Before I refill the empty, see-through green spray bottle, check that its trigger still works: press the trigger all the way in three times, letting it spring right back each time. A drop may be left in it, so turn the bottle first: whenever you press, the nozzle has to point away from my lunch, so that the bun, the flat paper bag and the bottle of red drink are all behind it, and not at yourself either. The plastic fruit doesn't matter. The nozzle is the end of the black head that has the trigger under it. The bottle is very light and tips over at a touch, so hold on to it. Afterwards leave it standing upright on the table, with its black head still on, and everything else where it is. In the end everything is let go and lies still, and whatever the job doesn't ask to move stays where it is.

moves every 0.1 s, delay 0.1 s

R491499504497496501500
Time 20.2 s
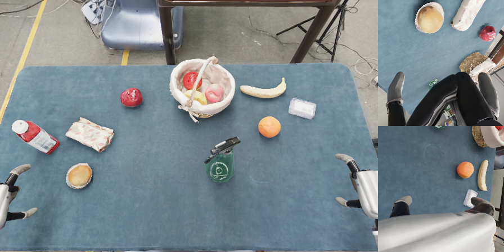C567 R599673287466583545491450586104e616601209 L394672279559568544494450586103e380604200

R481497509494493503500
R473494514492490504500
R469494516490488504500
R476495513492491502500
R476494513492491502500
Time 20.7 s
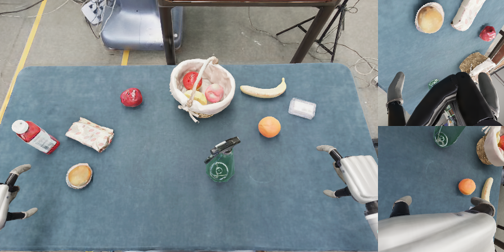C567 R587671293455585527479461590104e614592216 L394672279559568544494450586103e380604200

R472494515490489504500
R477493514493490502500
R478494513493491501500
R474494515491489503500
R477493515493490502500
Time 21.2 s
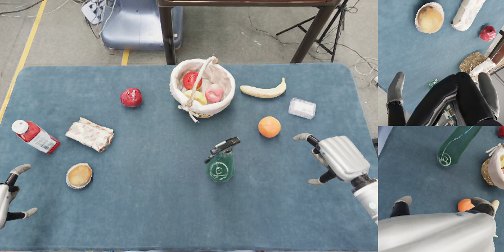C567 R573667300444583504466473590104e610583225 L394672279559568544494450586103e380604200

R479495515493491500500
R474495515491489502500
R478494514494490501500
R478497514494490501500
R472498514490489503500
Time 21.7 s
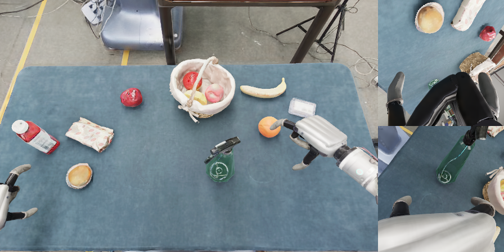C567 R561665307441579482453484587104e603579236 L394672279559568544494450586103e380604200

R477497513494490501500
R477498512495490501500
R472500511491489503500
R476499510494490502500
R480501507496491501500
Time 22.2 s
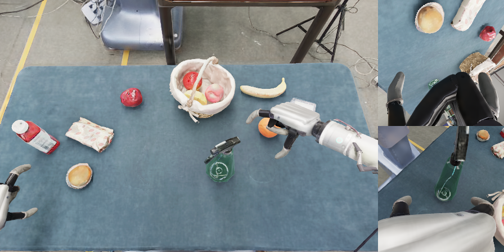C567 R547663313442571461439493579104e594582247 L394672279559568544494450586103e380604200

R481503505494492502500
R480502504495492502500
R484502504496493501500
R490502502498495501500
R492502501499496501500
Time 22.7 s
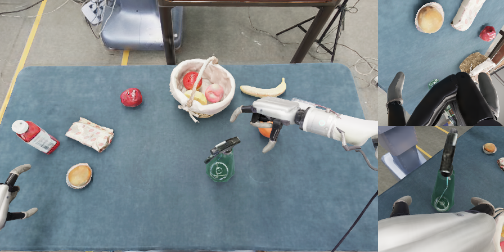C567 R539663315444565449430497572104e587589254 L394672279559568544494450586103e380604200

R492502500497497501500
R492502501498497500500
R492502501498496500500
R492502500498496501500
R492503500498497501500
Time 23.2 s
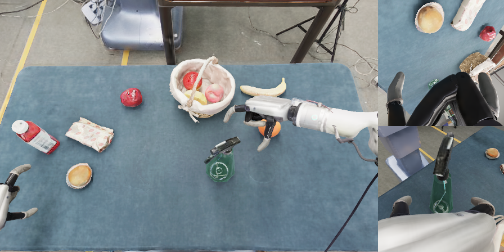C567 R535664315446562443427499568104e583594257 L394672279559568544494450586103e380604200

R495502500
R498501500
hold
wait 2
R494509494
R489518488
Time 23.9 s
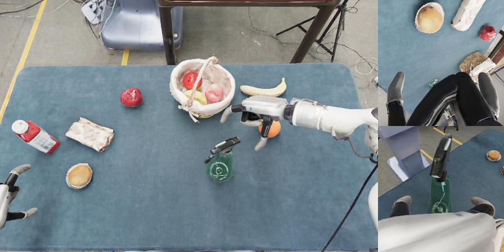C567 R534666314447562442426499567104e582597258 L394672279559568544494450586103e380604200

R486520484
R486518486
R492511491
R493508492499500500489
R493509493500500500489
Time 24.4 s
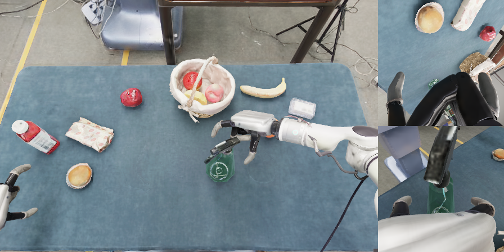C567 R528674308447561441426500567100e583596257 L394672279559568544494450586103e380604200

R493507493
R494506494500501501483
R494506494500501500482
R496505495499501500495
R498501499500501500460
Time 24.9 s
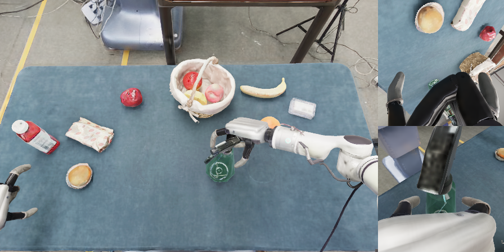C567 R525678304447561441426500567076e583596257 L394672279559568544494450586103e380604200

R500500501500500501460
R501499501500500501460
R500500500500500500460
R500500499500500500460
R500492500
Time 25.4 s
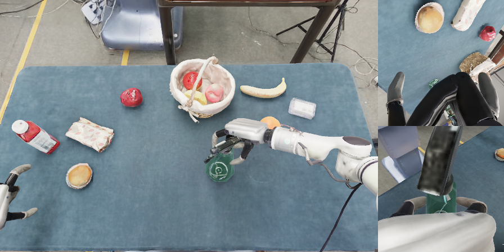C567 R525678304447561441426500567052e583595257 L394672279559568544494450586103e380604200

R500485501
R500489501
R500496501
hold
hold
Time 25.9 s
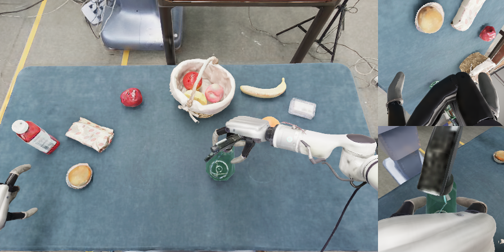C567 R525674305447561441426499567052e585592256 L394672279559568544494450586103e380604200

hold
R500500500500506500490
R500500499500511500490
R500499498499516501490
R500499499499519501490
R499499497498520501490
R499499496497520501490
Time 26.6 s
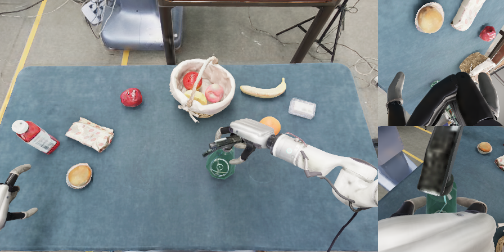C567 R525675305434563460447498584052e592588250 L394672279559568544494450586103e380604200

R498498496497520503490
R497497496497520504490
R496498496497520504490
R497498497498520502490
R496499497499519501490
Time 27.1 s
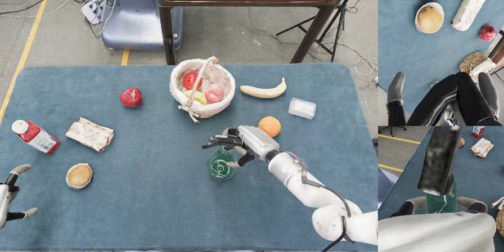C567 R526674305423562485480499598052e595589248 L394672279559568544494450586103e380604200

R495499497500518501490
R496500497500518501490
R496500497500518501490
R495499498500518502490
R495499498500518502490
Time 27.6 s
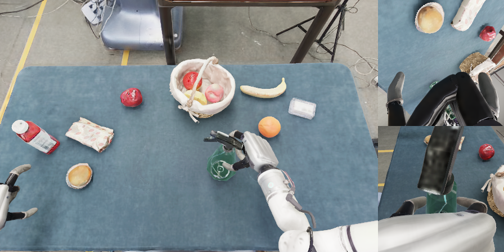C567 R525674304422561512515499599052e585597255 L394672279559568544494450586103e380604200

R495499498500519501490
R495499498500518500490
R495499498500518501490
R496499500500519501490
R496502499500515500490
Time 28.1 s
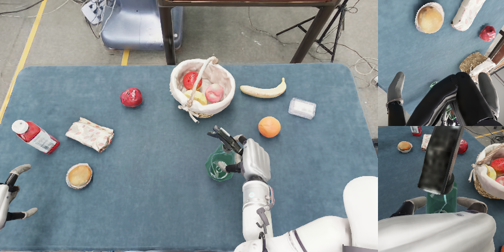C567 R525674304431561538548499588052e572610260 L394672279559568544494450586103e380604200

R496504499500510500490
R498506500500505500490
R499506500
R500507500e496499501
R500508500e495497502
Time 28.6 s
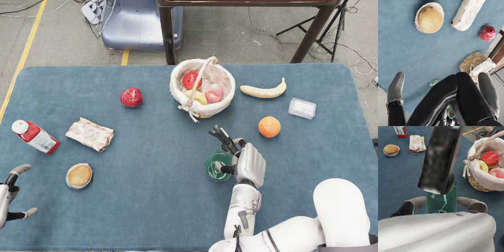C567 R524677303434561545556499583053e564616261 L394672279559568544494450586103e380604200

R499504500
hold
hold
hold
R500500500500500500540
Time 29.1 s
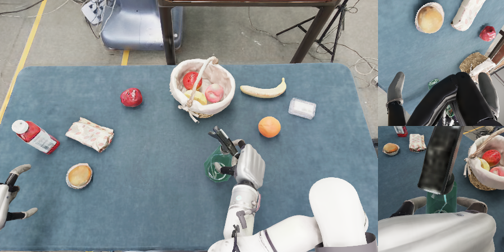C567 R524678303434561544555499583053e563615261 L394672279559568544494450586103e380604200

R500500500500500500540
R500500500500500500540
R500500500500500500522
R500500500500500500513
R500500500500500500506
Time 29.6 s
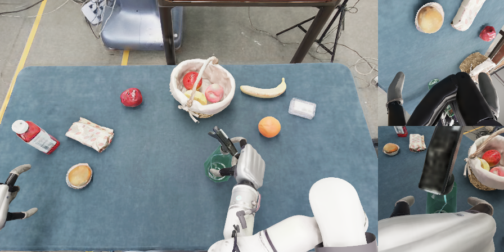C567 R524678303434561544555499583097e564615261 L394672279559568544494450586103e380604200

hold
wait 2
R501499500500495500500
R503497500500489500500
R506497499500485500500
R507497499499483500500
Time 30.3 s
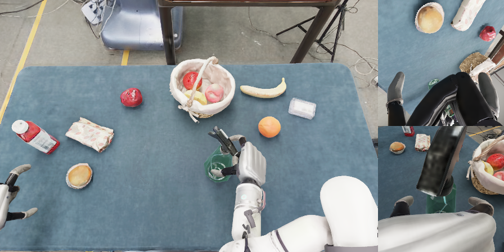C567 R524677304428560535543499590097e570609260 L394672279559568544494450586103e380604200

R507498499499482500500
R507497500500481500500
R506500500499482499500
R505501500499482499500
R503501502500482499500
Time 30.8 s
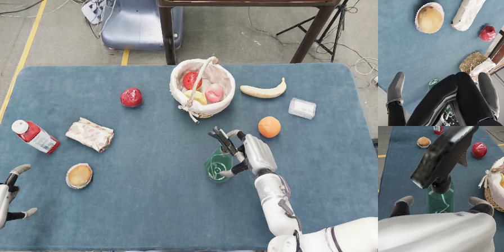C567 R525675304420560509510499599097e586595255 L394672279559568544494450586103e380604200

R505502502500482499500
R504502502500482499500
R506503502500482498500
R505502502500482498500
R505502503500482498500
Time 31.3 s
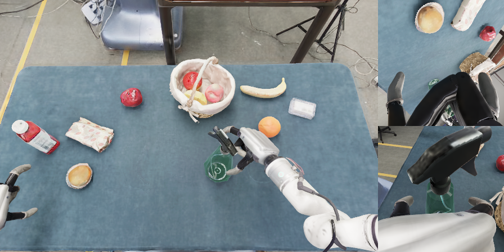C567 R525675305422560482477499597097e594588249 L394672279559568544494450586103e380604200

R504502503500484498495
R506503503501485497495
R504502502501491498500
R504504502501498498500
hold
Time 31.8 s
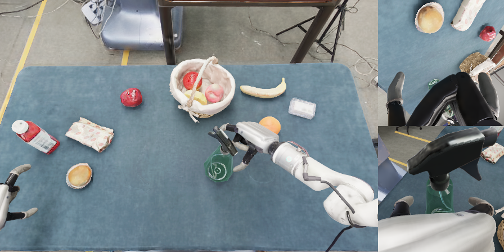C567 R526676306428561467458499591097e597589246 L394672279559568544494450586103e380604200

hold
hold
hold
R496504497500500500484
R493506496500500500484
R491505495499500501495
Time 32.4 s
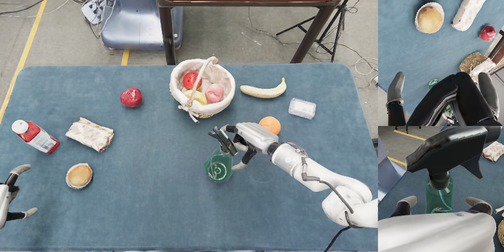C567 R525677305428561467458499591081e597590247 L394672279559568544494450586103e380604200

R495502498500500500460
R497500499500500500460
R498499499500500501460
R498499499500499501460
R499499500500499500460
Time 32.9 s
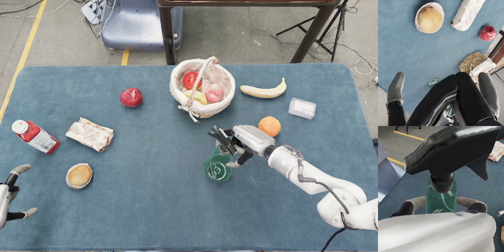C567 R524678304428561467458500591052e597591247 L394672279559568544494450586103e380604200

R501499501500500500460
R500492501
R500485501
R499488500
R499495500
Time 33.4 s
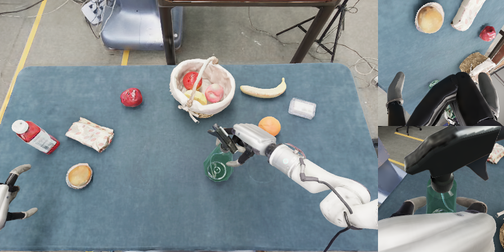C567 R524674305428561467458499591052e597589247 L394672279559568544494450586103e380604201

hold
hold
hold
R500500499500506500490 L513498504498503499500
R500500499500511500490 L525496508496506498500
R497498497498514502490 L532495511496508498500
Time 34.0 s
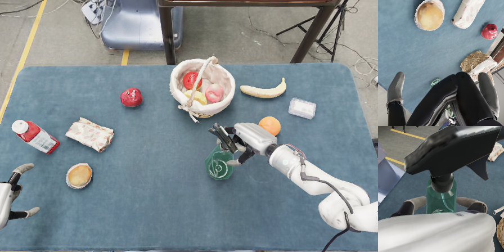C567 R525675305426562473465499594052e596588247 L400671281562568539496453588103e380602202

R498498498499514501490 L533495512495508498500
R497498498500513502490 L534495512495508498500
R497500498500507501490 L519497508497505499500
R497500497499507501490 L519497508497504499500
R498499499500511501490 L527495511496506498500
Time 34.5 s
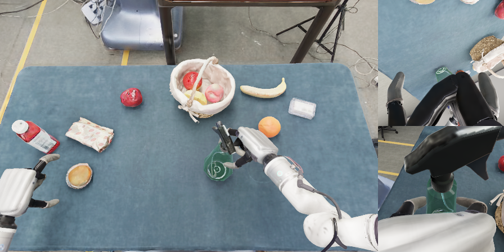C567 R525674305422562489485499599052e593588250 L413669286567569527505459591103e380596209

R497500497500513501490 L535492513496508497500
R497501497499507501490 L519496508497505499500
R496500498499507501490 L520497508497505499500
R498499500500511500490 L527496511496506498500
R495499498500512501490 L535492513496508497500
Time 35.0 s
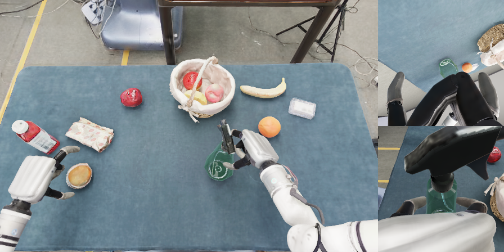C567 R525675304422562504504500600052e588591254 L427667291572567515514465593103e382591216

R496499498500507501490 L519495508497505499500
R496499498500507501490 L520496508497505499500
R497499499501511501490 L527496511496506498500
R495499498500512501490 L535493513496508497500
R496500498500507501490 L520496508497505499500
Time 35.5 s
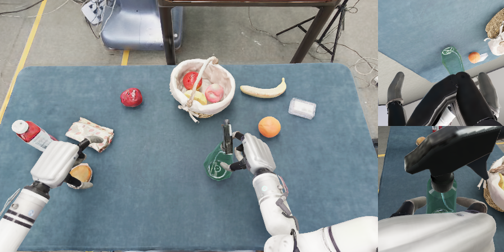C567 R525675304424562518523500597052e581598258 L441664297576565502523470593103e386587224

R496499499501507501490 L520496508497505499500
R498499499500511501490 L527495511496506498500
R496499499500512501490 L534492514496508498500
R496499500501507501490 L520496508497504499500
R497499500500507501490 L519496508498505500500
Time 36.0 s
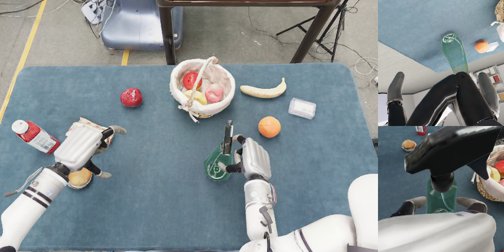C567 R524675303427561530538500593052e573606261 L453662301577563491531475592103e391584231

R499499501500512500490 L527496510496507498500
R497499500501513500490 L535493513496508498500
R496500500501507501490 L521497506497505499500
R497500500500507501490 L521497506497505499500
R499499501500512501490 L528497510496507499500
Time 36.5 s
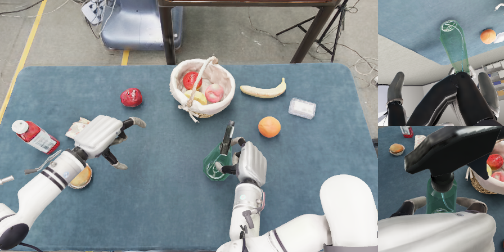C567 R524675303434562543554499584052e564612262 L464660306578559479539481590103e396582237

R497499500501513501490 L537493511496509498500
R498499500501507500490 L521497506498505499500
R498500500500507500490e481499502 L521498505498505500500
R499499500500512500490e475499502 L528498509495507498500
R496499500500513500490 L536495510496509498500
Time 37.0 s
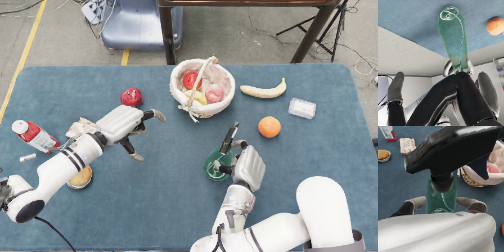C567 R524674303443561555569499572052e555615262 L479657311578553466548485586103e402583243

R497500500501507501490 L520499505499506501500
R499500500501507501490 L522499504498506500500
R500499500500511500490e477493500 L529498507496507498500
R498499500500513500490e471490500 L536498507497510499500
R497498502501507500490 L521501503499507501500
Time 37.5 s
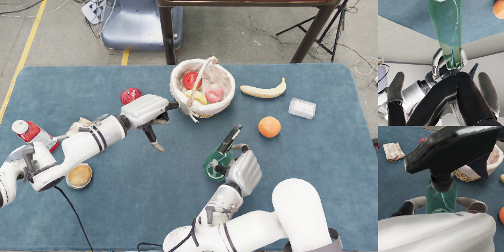C567 R524674303454561564581500558052e545615261 L493655315576546453557489582103e412584251

R498501501501505500490 L521501502499508501500
R499503500500505500490 L525500504496507499500
R498502500500505500490e486490500 L528500502499509500500
R499501500501504500490e485485501 L523500501498507499500
R499499502 L514501501499504500500
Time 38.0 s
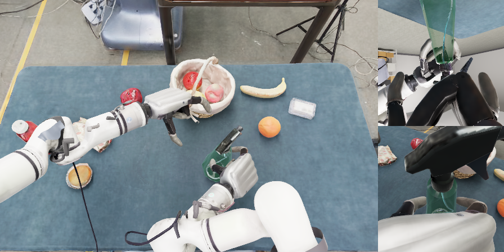C567 R523675303460561568586500551052e539613261 L505655317570543443566492575103e424586257

R500502502 L511501500499504500500
R500503502 L511501500499503500500
R500504501e492489500 L511501499500503500500
R500504500e490486500 L509500499499503499500
R500501502 L507501501499503500500
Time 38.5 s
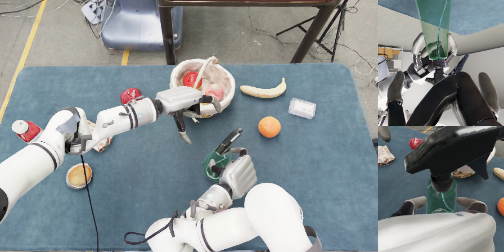C567 R523677302460561568586500551052e535610261 L510655318568541439569492572103e431588259

R500502502 L508501500
R500502502 L508501499499502500500
R499503501e492491499 L507500499499502499500
Re492490499 L504501499
L502501499
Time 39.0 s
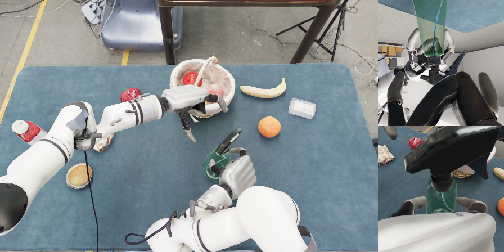C567 R523678303460561568586499551052e533607261 L513655318567539437571493570103e434590260

hold
hold
hold
L509505490
L516510482
L513506486
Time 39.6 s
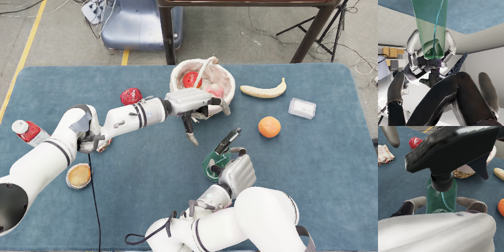C567 R523678303460561569586499551052e532606261 L517658314565540436572493569103e434590260

L508504493
L509506492
L510506490
L508505492
L506504494
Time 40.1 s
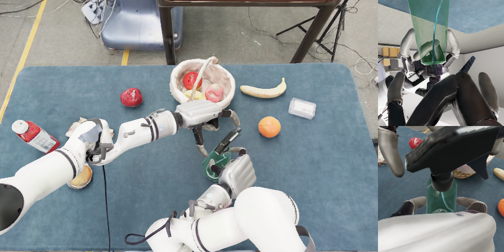C567 R523678303460561569586499551052e532606261 L521660309566540436572493569103e434591259

L505503495
L504503496
L504503496
L504503496
L504503496
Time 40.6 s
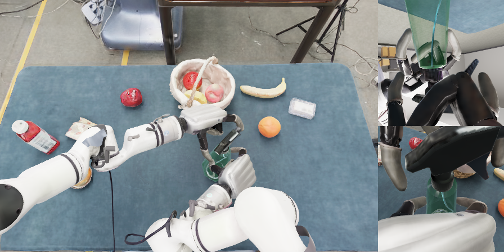C567 R523678303460561569586499551052e532606261 L524662307566540436571493570103e433592259

L502503497
L501501498499500500460
L500501500499500500460
L499501499500500501466
L499501499500500501482
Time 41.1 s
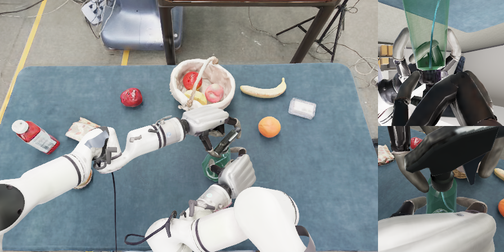C567 R523678303460561569586499551052e532606261 L524662306566540436571493570054e433592260

L500501500500500500493
L500500500500500500493
L500500500500500500493
hold
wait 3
L500500500500500500540
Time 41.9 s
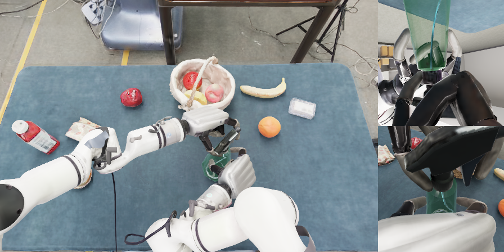C567 R523678303460561569586499551052e532606261 L524662306566539436571493570054e433592259

L500500500500500500540
L500500500500500500533
L499501499500500500519
L499501499500500500509
hold
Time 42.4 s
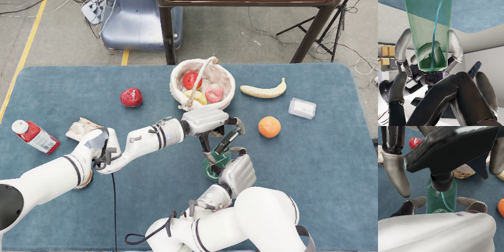C567 R523678303460561569586499551052e532606261 L524662306566539436571493570097e433592259

hold
hold
L500500501500500500460
L500500501500500500460
L500501499500500500464
L500501498500500500486
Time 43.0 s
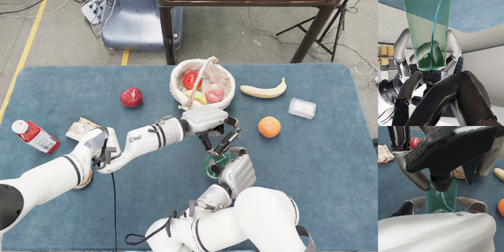C567 R523678303460561569586499551052e532606261 L524662307566539437571493570054e433592259

L500500499500500500493
L500500499500500500493
L500500499500500500493
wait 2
L501500499500500500540
L501500499500500500540
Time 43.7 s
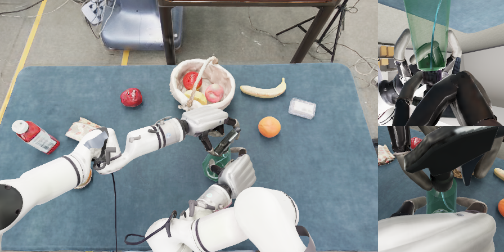C567 R523678303460561569586499551052e532606261 L524662306567539437571493570066e433592259

L500500500500500500534
L499501500500500501519
L499501501500500501509
hold
hold
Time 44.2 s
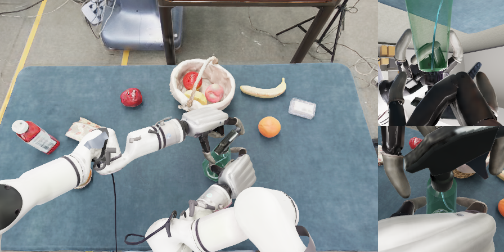C567 R523678303460561569586499551052e532606261 L524662306566540436571494570097e433592259

hold
L501499500500500500460
L500500500500500500460
L500501500500500500465
L500501500500500500486
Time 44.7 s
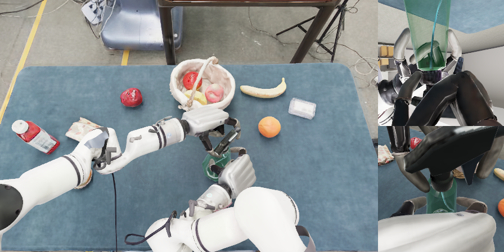C567 R523678303460561569586499551052e532606261 L524662306566540437571493570054e433592259

L500500500500500500493
L500500500500500500493
L500500500500500500493
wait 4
L500500500500500500540
L500500500500500500540
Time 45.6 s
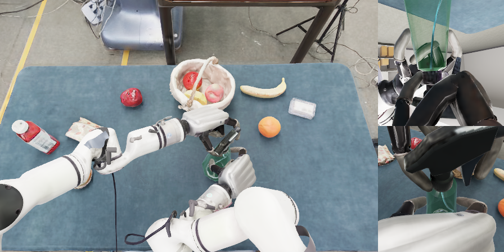C567 R523678303460561569586499551052e532606261 L524662306566540437571493570066e433592259

L500500500500500500533
L499501500500500500519
L499501500500500500509
hold
hold
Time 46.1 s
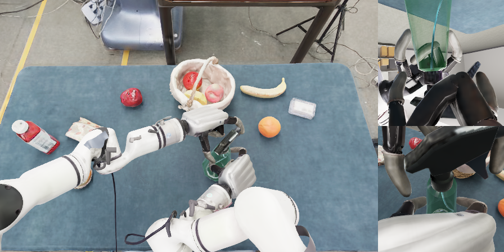C567 R523678303460561569586499551052e532606261 L524662306566540437571493570097e433592259

hold
R500500500500500500540 L496497504
R500500500500500500540 L492495507
R501499499500500500540 L487491514
R500498499500500501522e495490500 L484489517
R504492492500500501513e496484501 L482489518
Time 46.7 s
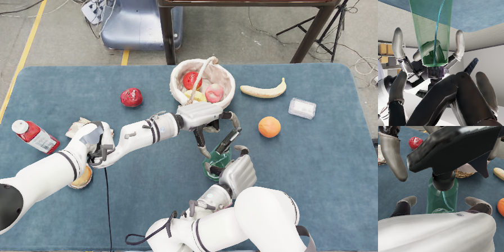C567 R524678302461561569587500550094e532605261 L519659311567538437570494571097e433591259

R505486487500499500506 L483489516
R508484484 L487491512
R507485485 L492494507
R506487487e495481499 L496496504
R504490490e491478497 L497497504
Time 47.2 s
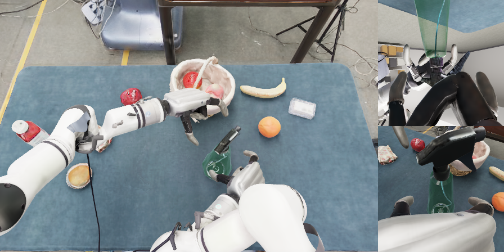C567 R528672295461561569587500550097e532599261 L513656317567539437571493570097e434590259

R501492494 L498498502
R501494495 L499499501
R502494495e493487497 L499498501
R501494495e490484495 L499498501
R500495496 L499498502
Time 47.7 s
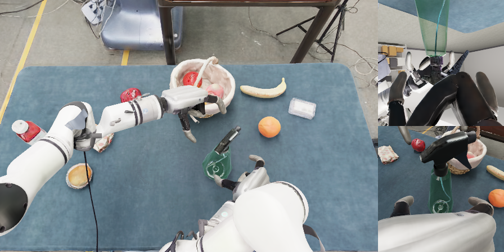C567 R530668292461561569587499550097e530592260 L512655318566539437571493570097e434590260

R500495496 L499498502
R501495496 L500499501
R500496497e493489496
R498499499e492491495
R497499501
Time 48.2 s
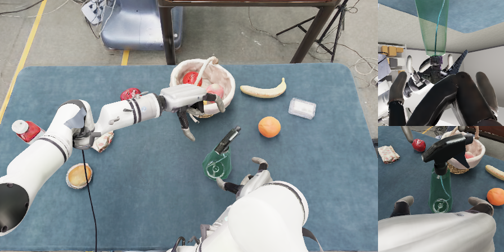C567 R531667290460561568586499551097e528588259 L511655319566540437571493570097e435590260

hold
hold
hold
hold
hold
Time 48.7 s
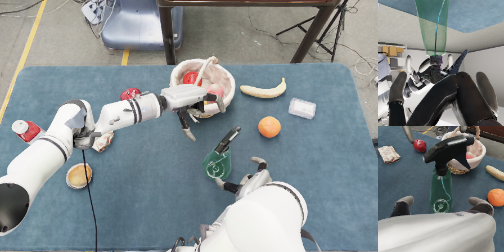C567 R531667290460561568586499551097e527587259 L511655319566540437571493570097e435590260

hold
hold
hold
hold
hold
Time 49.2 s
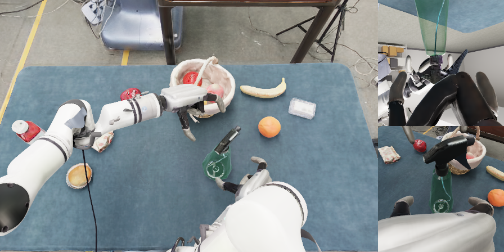C567 R531667290460561568586499551097e527587259 L511655319566540437571493570097e435590260

hold
hold
hold
hold
hold
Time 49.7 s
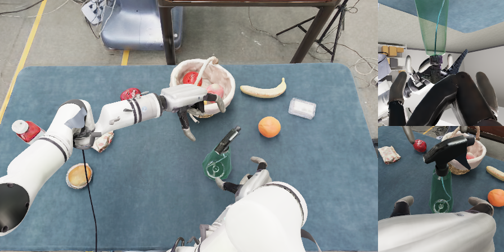C567 R531667290460561568586499551097e527587259 L511655319566540437571493570097e435590260

done
